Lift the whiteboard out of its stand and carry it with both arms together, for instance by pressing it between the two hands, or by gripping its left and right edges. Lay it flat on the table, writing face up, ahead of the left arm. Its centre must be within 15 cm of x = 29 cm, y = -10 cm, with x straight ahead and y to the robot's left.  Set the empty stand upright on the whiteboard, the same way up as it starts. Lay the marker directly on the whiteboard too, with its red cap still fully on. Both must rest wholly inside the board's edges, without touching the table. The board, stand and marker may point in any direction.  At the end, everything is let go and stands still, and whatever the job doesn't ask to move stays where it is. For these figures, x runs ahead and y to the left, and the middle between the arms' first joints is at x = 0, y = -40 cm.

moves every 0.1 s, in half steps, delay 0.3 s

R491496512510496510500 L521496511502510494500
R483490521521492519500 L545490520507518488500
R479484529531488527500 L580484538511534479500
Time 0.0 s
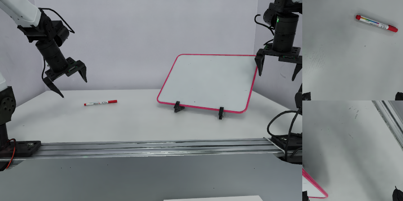C514 R603537453509594533583511446095 L430547469525584548576452544095

R480476535541488530500 L613470557520548469500
R480468541551484532500 L639454575528562457500
R478464545557480533500 L650444581534570450495
R478460545563474533494 L649442577539574446493
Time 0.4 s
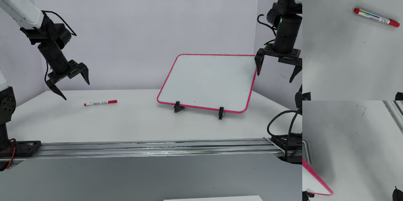C514 R602537454501592538583521448095 L434549470530584545577451540095

R478454545569470531494 L647440569543576444495
R480452543573466525493 L641442563545576442500
R478448539575462522500 L637440557547578442500
R478446537575458516500 L632440554551576442495
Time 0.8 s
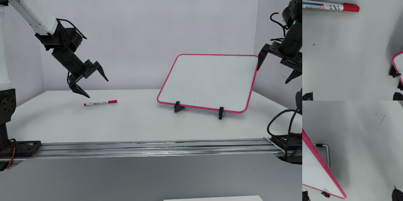C514 R600536456485581556579544458092 L451549480557573538573434516090

R478444533575454514500 L626440548555576443495
R480448531572454509495 L622442544557574445494
R483452527566454507495 L620446540559574445500
R485456523558456507495 L614450537559568449500
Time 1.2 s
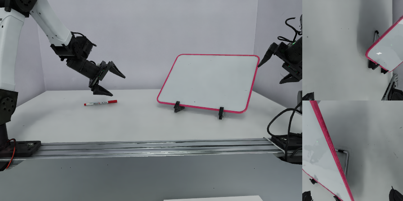C514 R600535459469560574575563481087 L468548489582552525556419486086

R487462519550460506500 L611456533558564453500
R489468518542464506500 L597462525552554460495
R489474516536468504500 L585466520548546468495
R491480514526476503500 L568470507535534476500
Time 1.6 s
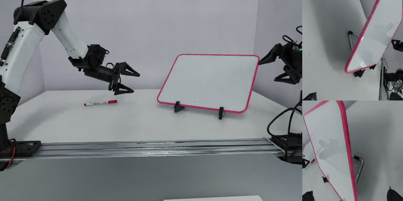C514 R599533462453540579571570507082 L485548498595529507529415456082

R491486512518482503500 L556476501527524483500
R494486508514488501500 L534478494519518487500
R496484506514490499500 L520478493514514491500
R496482504514492497500 L510478494512512491500
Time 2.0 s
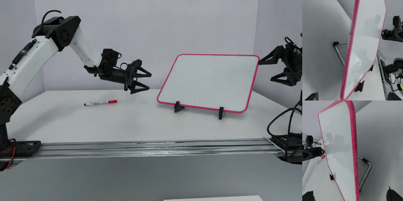C514 R598534464443530576565573520081 L498548504598518494510422438078

R498482504512492497500 L506480496512510493500
R498482504512494497500 L506482496510510492500
R498484504512494497500 L504484496510508492500
R498484504510496498500 L504486496508508494500
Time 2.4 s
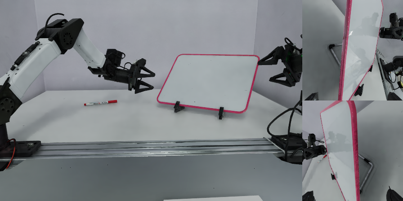C514 R598534464441529575564574522081 L501547503598516492507423436078

R500488504508496498500 L502492496504506496500
R500492502 L502494498
R502496502 L500498498
hold
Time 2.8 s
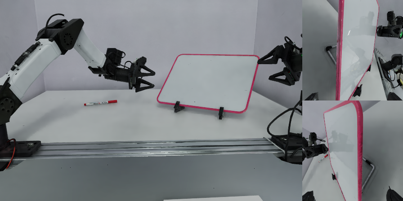C514 R597532464439527575564572526081 L501545503598514489503426433078

hold
hold
hold
hold
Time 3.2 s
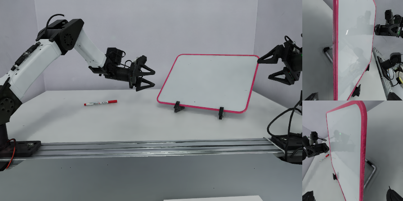C514 R597532465438525575564572528081 L502545503598513488501426432078

hold
hold
hold
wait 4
R502498510504502498500 L506506502498500498500
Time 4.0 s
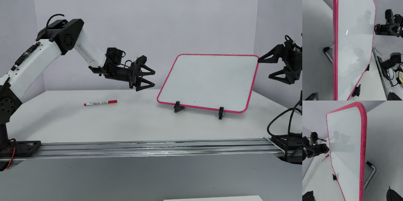C514 R598532465439525575564572528081 L502545503598513488501426432078

R503494524510502498500 L514508505
R498498534514502499500 L526514509498504496500
R492504538514504503500 L535516512498506494500
R480512533512502505500 L543508514500508492500
R477518529510504506500 L546502508502510490500
R475520531508502506500 L548496506502510490500
R474520535506502506500 L550494504501510488500
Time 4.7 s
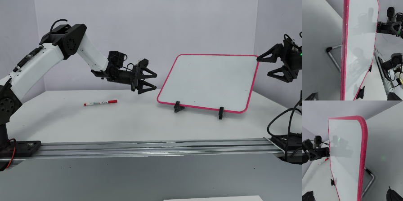C514 R598531470438521576564569533081 L504548504598512487500425434078

R474522533504500508500 L548494500498510490500
R475522529502500508500 L546494496498508490500
R477524519498500508500 L536494494498508492500
R478524509494500508500 L528492493502506492500
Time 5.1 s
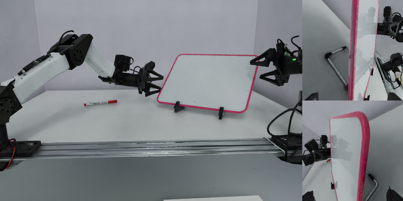C514 R593534474435517575561570537081 L511551506598509483495425434078

R486516503496502506500 L516488497502504494500
R492512500496504504500 L508486498504502496500
R494508498496504502475 L504484498504502496478
R492508496496504502475 L504484498504502496478
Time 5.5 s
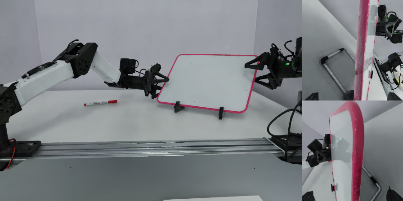C514 R590537478433515572557572538081 L517552505598506480491424435078

R492510496496504502460 L504484498504502496460
R492510496496504502460 L504484498504502496460
R494508496496506502461 L504484498504502496461
R494508496496506502481 L504484498504502496482
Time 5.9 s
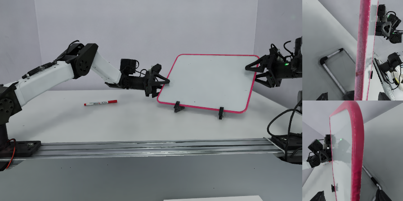C514 R590537478432515572557573538053 L517553505598505480491424436051

R494510496496506502494 L504490500502500498494
R494508496 L506494502
R496508498 L506494504
R498506500 L508494502
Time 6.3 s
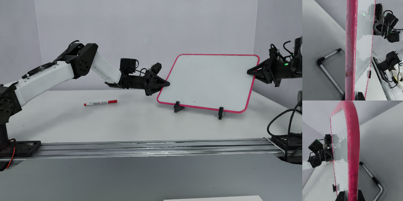C514 R589537478432515572556574537011 L517551504597504478488425435010

R500506502 L510494504502496500504
R502506502 L510496504
R502506502 L510496504
R502506502 L510494502
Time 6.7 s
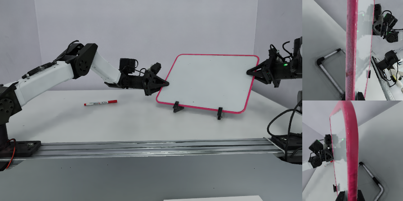C514 R589538477433515573556575537011 L517551504597504477487425435010

R502506502 L510496502
R502506502 L510494502
R502506502 L508494504
R502506502 L508496502
R504502508496502500500 L514490509496496502500
R505500512492502500500 L517486513492496506500
R507484522490504502500 L525468517496496504500
R505470530488504501500 L529450519498494502500
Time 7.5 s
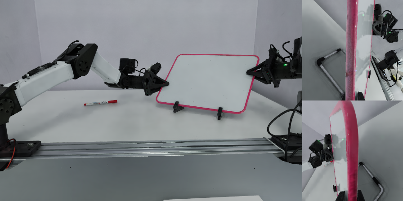C514 R589537477433515573556574537011 L517551504597504476487425435010

R482462537484498505500 L503436514496490504500
R460464540477494511500 L478430507494484506500
R434476541465486516500 L444436489479478513500
R418472542461480522500 L425424476473472517500
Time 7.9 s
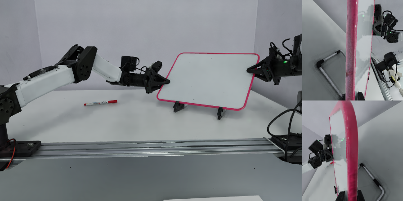C514 R589535479434516573556576534011 L517548507597504476488424436010

R410472536459474524500 L420420464469468519500
R409480528457472524500 L420424456465466520500
R411492516451470522500 L427434444461464520500
R410500508447468522500 L429442437455464520500
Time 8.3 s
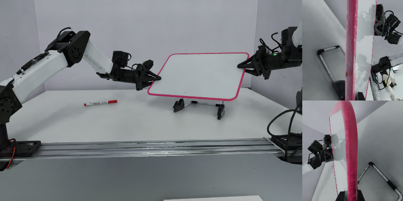C514 R580532484428522566549583526011 L506544505598509483498415447011

R406502500447468520500 L429444431453464518500
R404502495447468518500 L429446427453464516500
R398502491451468514500 L430450423457464514500
R392502491453466512500 L428452420459464512500
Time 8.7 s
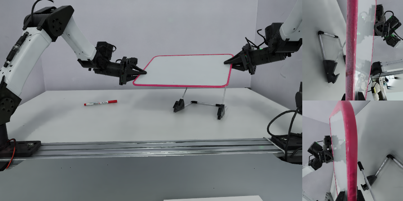C514 R569529488418526551538592514011 L491538496599516494513407467011

R384502490464470506500 L422460416470468509500
R378504490472472501500 L418470414476474505500
R371508480482482493500 L408486410488484501507
R367510476491490488509 L402500407496494500500
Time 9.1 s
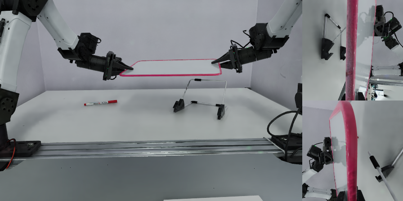C514 R556529489410529534530595499011 L479532483597523505523403490011

R364518463497496482514 L398516409
R364524459501500480500 L396522409504510496500
R366522450501496486496 L396532407502514496500
R376522448498496490489 L395542401500514494500
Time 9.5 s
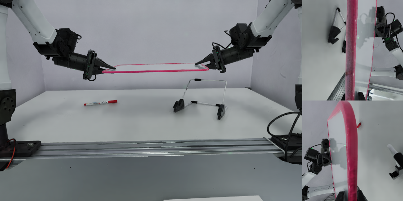C514 R540531486409535523534594493014 L463531471595527516527404501011

R394522459498498494492 L403554401498514504500
R404534461498498490494 L414554404499514512500
R408546466499498488495 L418562414503514526509
R407554468501500486495 L415568428506516536500
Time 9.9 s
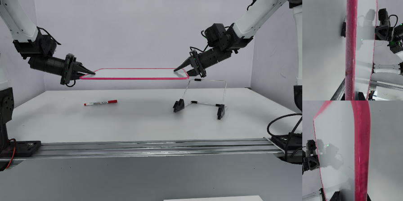C514 R520537477414545522545589494022 L446535463594529518530405500012

R405564467501500484507 L411572438510514545514
R405568467501500482500 L410570448512512545500
R415568468499498484500 L418558454510508537500
R427566471499498486500 L430542463511504521491
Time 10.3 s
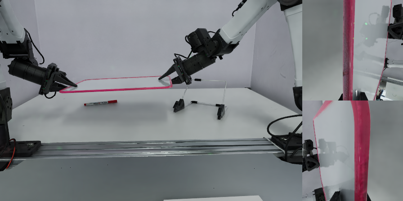C514 R506543470415549520549587493022 L432545454589543515544410501017

R443570471495496486514 L447536467508500508495
R453576470493494486500 L461538470506498500500
R465570476492494490500 L477542475504498496505
R470534497498496500493 L489544475501494488506
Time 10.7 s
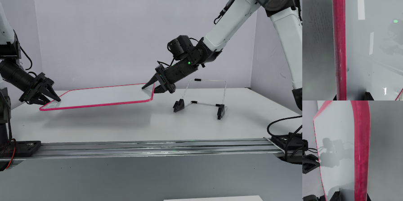C514 R492551465418553522553585496023 L418556450574565514566425495026

R477506517502500508493 L505534472495494482505
R479494521502500510495 L515524473493494478500
R481486521504500510500 L517508475493494478500
R481482521502500510500 L519498477495494478500
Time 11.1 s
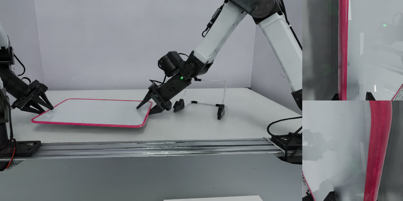C514 R489567457424563515563578494031 L412563449570570516571430493029

R481480519502500510500 L519492477495494478500
R481478519502500510500 L519490475495494478500
R481480519502500510500 L519490475495494478500
R481480519502500510500 L521490475495494478500
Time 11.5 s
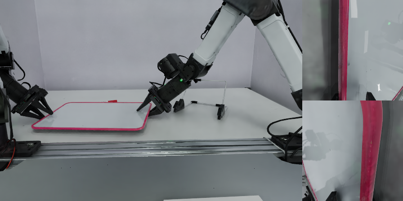C514 R489568457424563516563578494029 L412566449570570515572431493030

R483480517502500510500 L521488479495494478500
R487480515502500510500 L521484489497494478500
R490480510502498508500 L522480495499496480500
R490480506502498508500 L520480499501496482500
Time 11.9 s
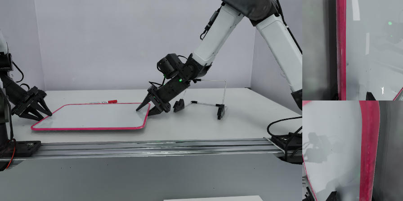C514 R488568458424562516562578494029 L411567446570570515571430495030

R488482501502496508500 L520482501501498484500
R488484495500496506500 L516484503503498486500
R488486491500494506500 L512486505503498488500
R488488491500494506500 L510490502502498492500
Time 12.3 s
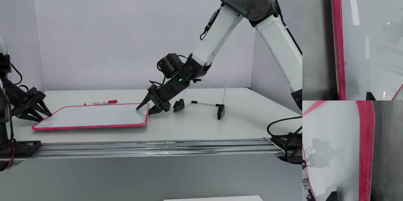C514 R488568461423562518562579493029 L412567445572568515569428497030

R490490490500496504500 L508492502
R490490490 L508494502
R490492490 L508494502
R513508485498494490500 L492504500500500506500
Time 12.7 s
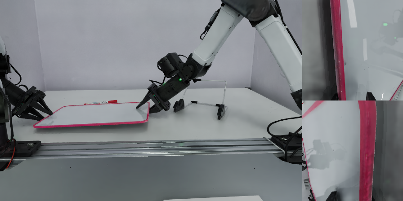C514 R488567461423561518561579493029 L413566445574565516567425497030

R537524480497494478500 L476514499499502516500
R555526477494494466500 L464514500499500528500
R571530473492494452500 L450516502498500538500
R581528476493496444500 L444516505500500548500
R589530478495498440500 L436514509503500556500
R593512482500498448500 L427500511509496559500
R593486488508498458500 L422492508513492557500
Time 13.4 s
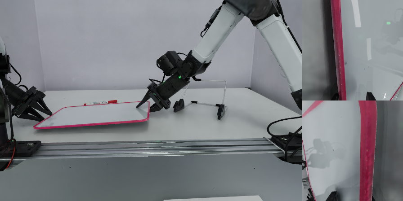C514 R489566461425564516564577494029 L412566445573567515568427498030

R600444501532486467500 L439472515523502557500
R609416515553476473500 L459456520529512555500
R633428518566464463508 L486462543521536555500
R657462523572462449508 L505474566512554553500
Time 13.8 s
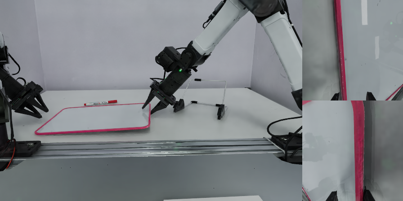C514 R495565459434574514575567497029 L408562446563574521577436492030

R669506520569462433511 L510486595505566556505
R670534510566460425506 L507494606505566556505
R664538506562458419510 L507498606509566559500
R660532506562458419506 L507496604513566561500
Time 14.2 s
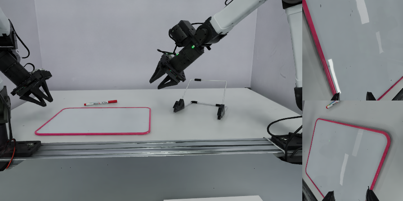C514 R504543464430566529572562532037 L413554451559579517580447470031

R660526506560458415509 L509496609517564561500
R660526506558458413506 L509494613521564561500
R662528506552462410510 L510494621525560559500
R664532504548464408506 L514494627529558557500
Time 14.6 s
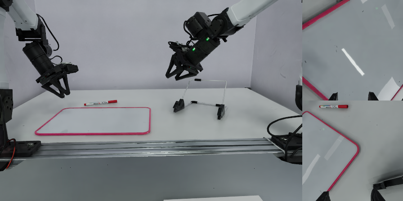C514 R520538469438566541572528563047 L423551467551586500570459441034

R664534504542472408509 L518496631534550552500
R664532504534478410506 L520496633536544548500
R654538507522490421509 L514502623536532542505
R646544509511498432506 L509506615536524536505
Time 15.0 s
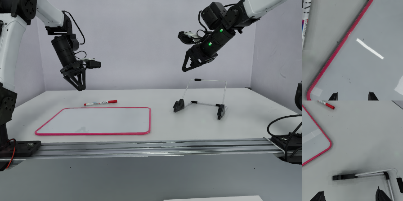C514 R536531475446564554561486578058 L434549484537593494551474418034

R616564506495506446500 L494516588529512531500
R588580502484510457500 L485522571523504529500
R563582489478510465500 L471516555519498527500
R553578484477510471500 L466508546519496527500
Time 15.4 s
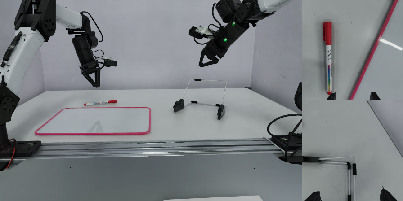C514 R552525481457562566550456574067 L444550498531595498535486407039

R551566480479510473500 L464498542521496525500
R551556480483510475500 L464492544523496525500
R551554480483510475500 L464492546523496525500
R551554480483510475500 L464492546523496525500
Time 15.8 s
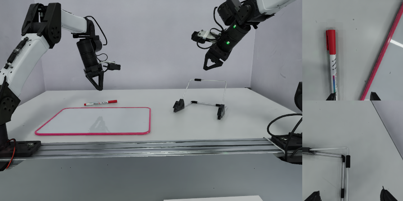C514 R555528483461565565548454575067 L445554501529595496533486407039

R545552480483508477500 L466494540521496523500
R535548478483506481500 L469502531515496521500
R523542479485504487500 L473508523511496519500
R515534483488502491500 L477506517509496516500
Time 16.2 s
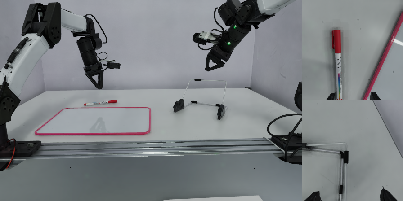C514 R558529483465567566548452574067 L444552503527596500533490406039

R507522486492500496500 L481504513507496512500
R502510494 L488504505504498508500
L494502500
R496498502 L498502496
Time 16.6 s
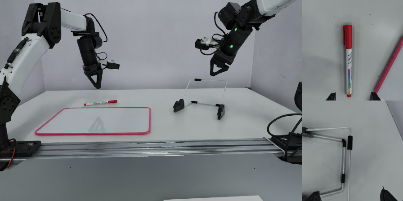C514 R561534481472573562546453576067 L442552505521598505534497406039

R496496502 L500502494
R496496502 L500502494
R496496502 L500502494
R496496502 L502500494
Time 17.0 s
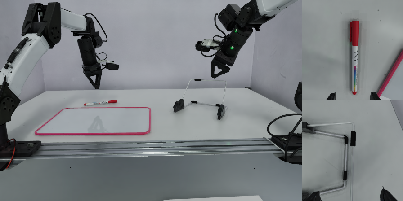C514 R562535480472574561546454576068 L440553507518598507535500406039

R496498502 L502500496
R496496502 L502498496
R496496502 L502498496
R498498502 L502498496
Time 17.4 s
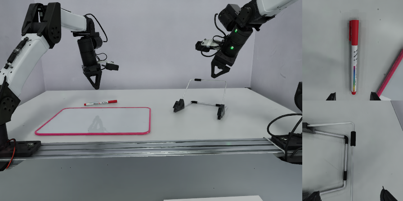C514 R562535480472574561546454576068 L440553506518598506535499406039

R498498502
L502496498
L502496498
R493500514504502502500 L506506506502500498500
R489504523506504504500 L511516515506498496500
R480518539506508504500 L521536517506500496500
R472530547506510504500 L529554521508500496500
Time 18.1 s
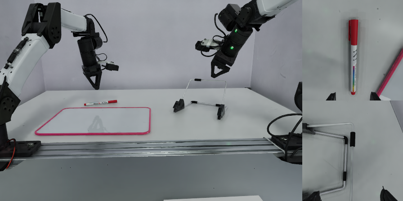C514 R562535481472574562546454576068 L440553506518598506535499406039

R470538549504508504500 L531558523508502496500
R472536549504508502500 L529566521506500496500
R476524543506506502500 L521566519504500498500
R480514539506504502500 L513568513500500500500
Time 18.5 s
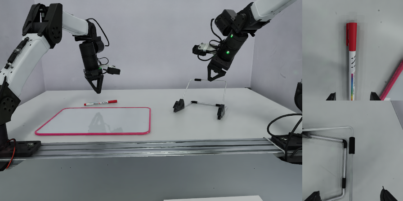C514 R560540485473574562547454576068 L442558506518598506535499406039

R482500533508504504500 L508558508
R487494529506504504500 L504546504498500500500
R489484525508504504500 L502532504
R489480521506504504500 L502522508
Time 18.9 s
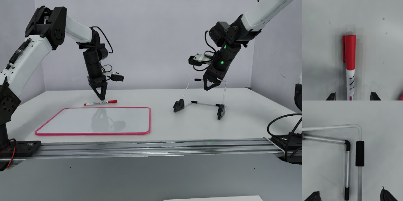C514 R558549489474576560547456576068 L445566507519598506534499406039

R487474517508504504500 L502520508
R489474518508504504500 L502520506
R489474518506504504500 L502520506
R491474516506504502500 L502518506
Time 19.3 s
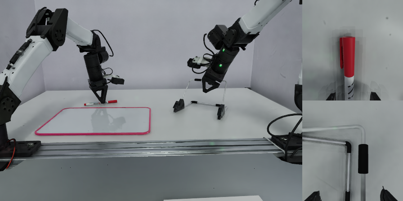C514 R557551490474576560547456576068 L446568507519598506534499406039

R493478514506504502500 L502516506
R498488506 L502508504
L502500504
L502500504
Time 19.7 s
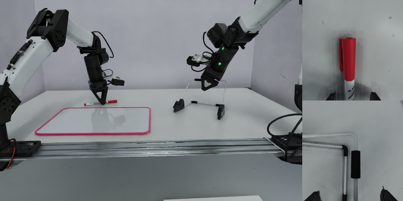C514 R556548492473574562548455575068 L446570507518598505534499406039

L500500504
L502500504
L502500504
L502500504
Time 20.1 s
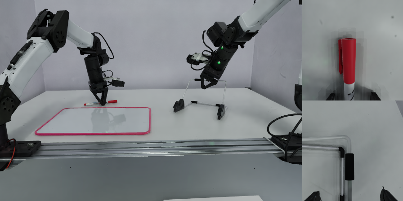C514 R556548493474573563549454574068 L446571507518598505534498406039

R500500500500500500482 L502496504502500500495
R500500500500500500482 L502494504502500500495
R500500500500500500460 L500494504502500500462
R500500500500500500460 L500494502500500500465
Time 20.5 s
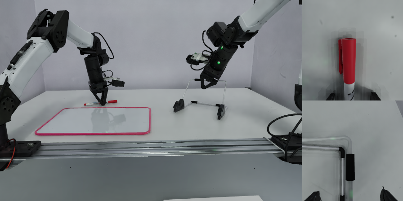C514 R556548492474573563549454574065 L446571507518598505534498406038

R500500500500500500461 L500494502500500500483
R500500500500500500482 L500494502500500500492
L500494502500500500492
L500494502500500500492
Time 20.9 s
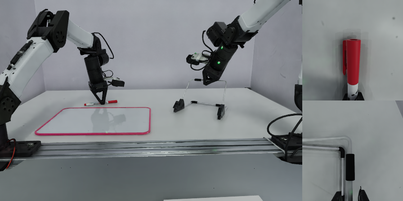C514 R556548493474573563549454574011 L446571507518598505535499406009

L500494502
R502496492496500498497 L496478494496500500492
R507490488492500498497 L495462486494498502492
R507470488492500496497 L495434486500490500491
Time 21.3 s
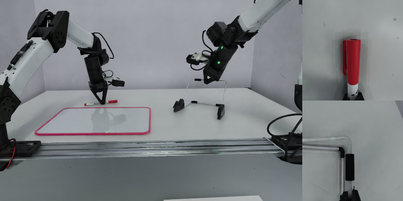C514 R556548493475573563549454574004 L446571507519598506535499406009

R509450488492502498497 L495414488506484498492
R483434487498500500497 L482416467510468496492
R459424486502498502497 L473412445518456495492
R425434476506492504497 L458428410516442495492
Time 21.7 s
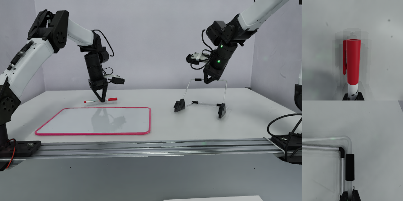C514 R556547492476576561548455575004 L446568507518598504536497407009

R407450472504488504497 L454442408520434497492
R401472469502484502497 L452464406518430499492
R401486469500484500497 L451484404516430501492
R401500473498482500497 L454496408514436501492
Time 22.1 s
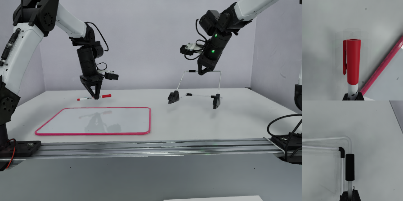C514 R548537490473575561546454576004 L441561492518598506554495416009

R403504471498482498497 L454500412514444501492
R403502471498480500497 L461506428516454501492
R403498473500480500497 L465514438516464501492
R401498473500478500497 L474526459514476503492
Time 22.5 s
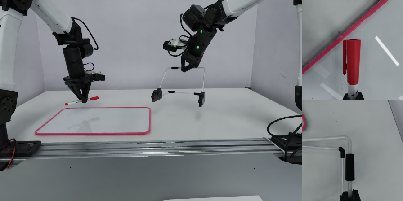C514 R530535485465574558537454581004 L434560472514598511577496436009

R401500473498478500497 L481536473514484503492
R401504471498478498497 L485538487510492504491
R401504469498476498497 L486534489508496504492
R402508465498474498497 L490518502508498504492
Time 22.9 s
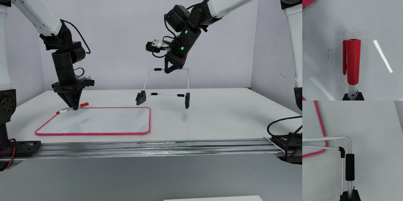C514 R514535481459574553527454585004 L430564460512598513586496449009

R400510465498474498497 L490510504508498504492
R402512465498474498497 L488506497506498506524
R401512467498476498497 L484504489502498508523
R409514468498476498497 L481486475498498508520
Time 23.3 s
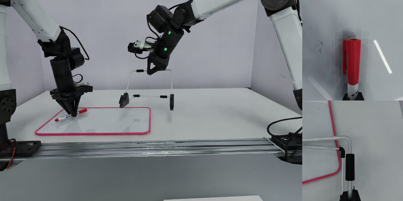C514 R497535477453574549518454587004 L430568458512598514587497450009

R415514470498478498497 L476468465494500510500
R423516472498482498497 L453434468494490508500
R429518475498484498497 L435402483500482506500
R439520479500486500497 L405400510508468504500
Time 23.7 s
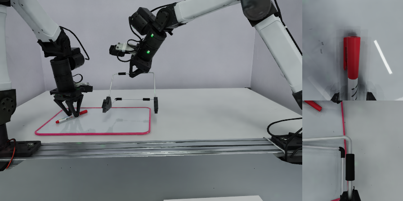C514 R481537473449574544509454588004 L429568457511598513587497451031

R449522482500486502497 L383416524510456504500
R465526488500490502497 L391448515508460504500
R474524493500492502497 L412470508504470506500
R482522495500492502497 L450480502504484506500
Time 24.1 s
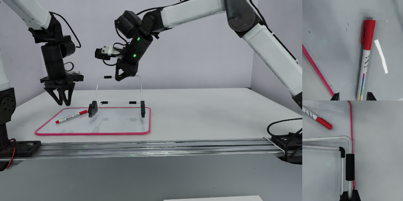C514 R470540470446573541504453588004 L421556457510598515592497460031

R486516497502494504497 L472480503506494506500
R488508499502494504497 L484482503508498506500
R488506497502494504497 L486484503508498506500
R492510496500494502497 L486484503508498506500
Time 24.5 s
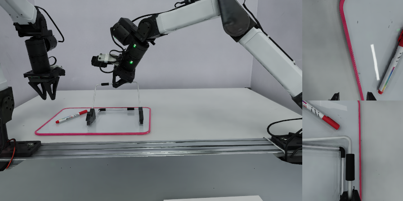C514 R468545468447575540502454589004 L410553458507599516597497476031

R492510496500494502497 L486484503508498506500
R492510496500494502497 L486486503508498504500
R492510496500494502497 L490492502
R494510496500494502497 L492498500
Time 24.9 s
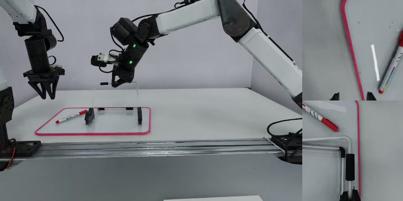C514 R467545469446574540503454589004 L409552458507598517597498476031

R496510496 L498504498
R498508496 L500506498
L500506498
L500504498
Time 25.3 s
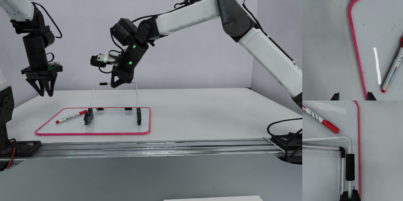C514 R467546468445574539502454589004 L408550459505598520597500477031

L500504498
L500504498
L502504498
L502504498
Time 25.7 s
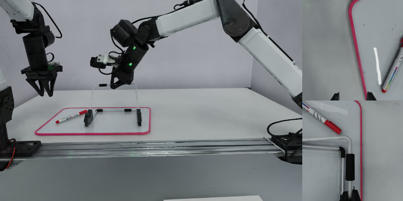C514 R466546468444574538501454589004 L408550459504598520597500477031

L502504498
L502504498
L502504500
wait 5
R502500500500500498523
R502498500500500498523
R502498500500500500520
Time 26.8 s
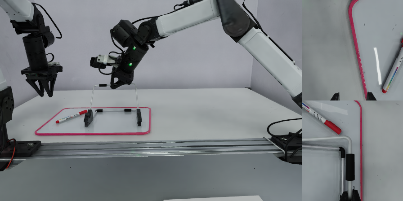C514 R466546468444574538501454589004 L408550459504598520597500477031

hold
hold
hold
R500496500
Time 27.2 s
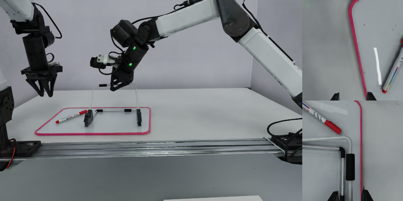C514 R466547468444574538500454589026 L408550459504598520597500477031

R514480493500500498540
R527466485498500498540
R548438468498500498527
R562406457
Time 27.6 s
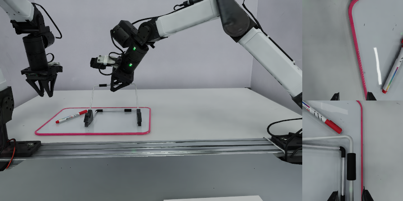C514 R466547468444574538500454589034 L408550459504598520597500477031

R556394457
R542398462502500506500
R527442477
R523488485
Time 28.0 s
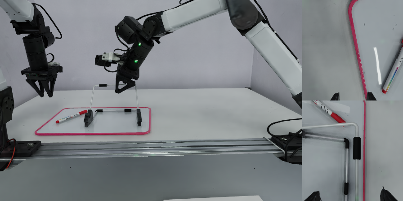C514 R472542464446575537499455589068 L408550459505598520597500477031

R518514493496504492500
R516516495496504492500
R514510495496504494500
R512508497498504496500
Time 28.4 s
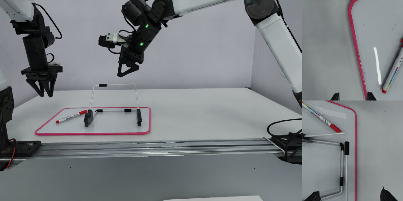C514 R475530461441571538500453588068 L408550459505598520597500477031

R510506496
R508502498
R504492500
R502490502
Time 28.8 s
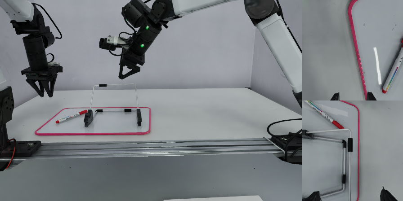C514 R476532460443573538499454589068 L408550459505598520597500477031

R502488504
R500490502
R500490502
R500494502
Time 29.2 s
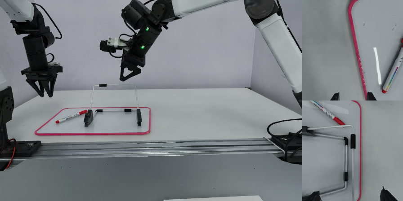C514 R477533460445574538500454589068 L408550459505598520597500477031

hold
hold
hold
hold
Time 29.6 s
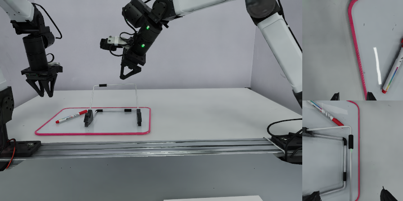C514 R477532460444573539501454589068 L408550459505598520597500477031

hold
hold
hold
hold
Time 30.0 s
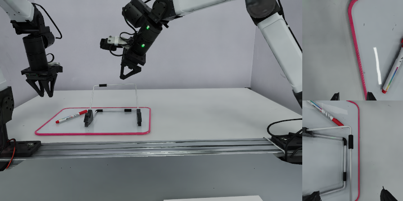C514 R477531460444573539501454589068 L408550459505598520597500477031

hold
hold
hold
hold
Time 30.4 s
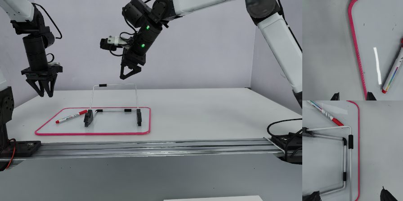C514 R477531460444573539501454589068 L408550459505598520597500477031

hold
hold
hold
hold
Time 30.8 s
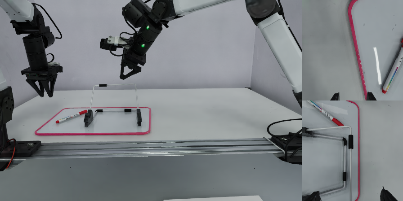C514 R477531460444573539501454589068 L408550459505598520597500477031

done
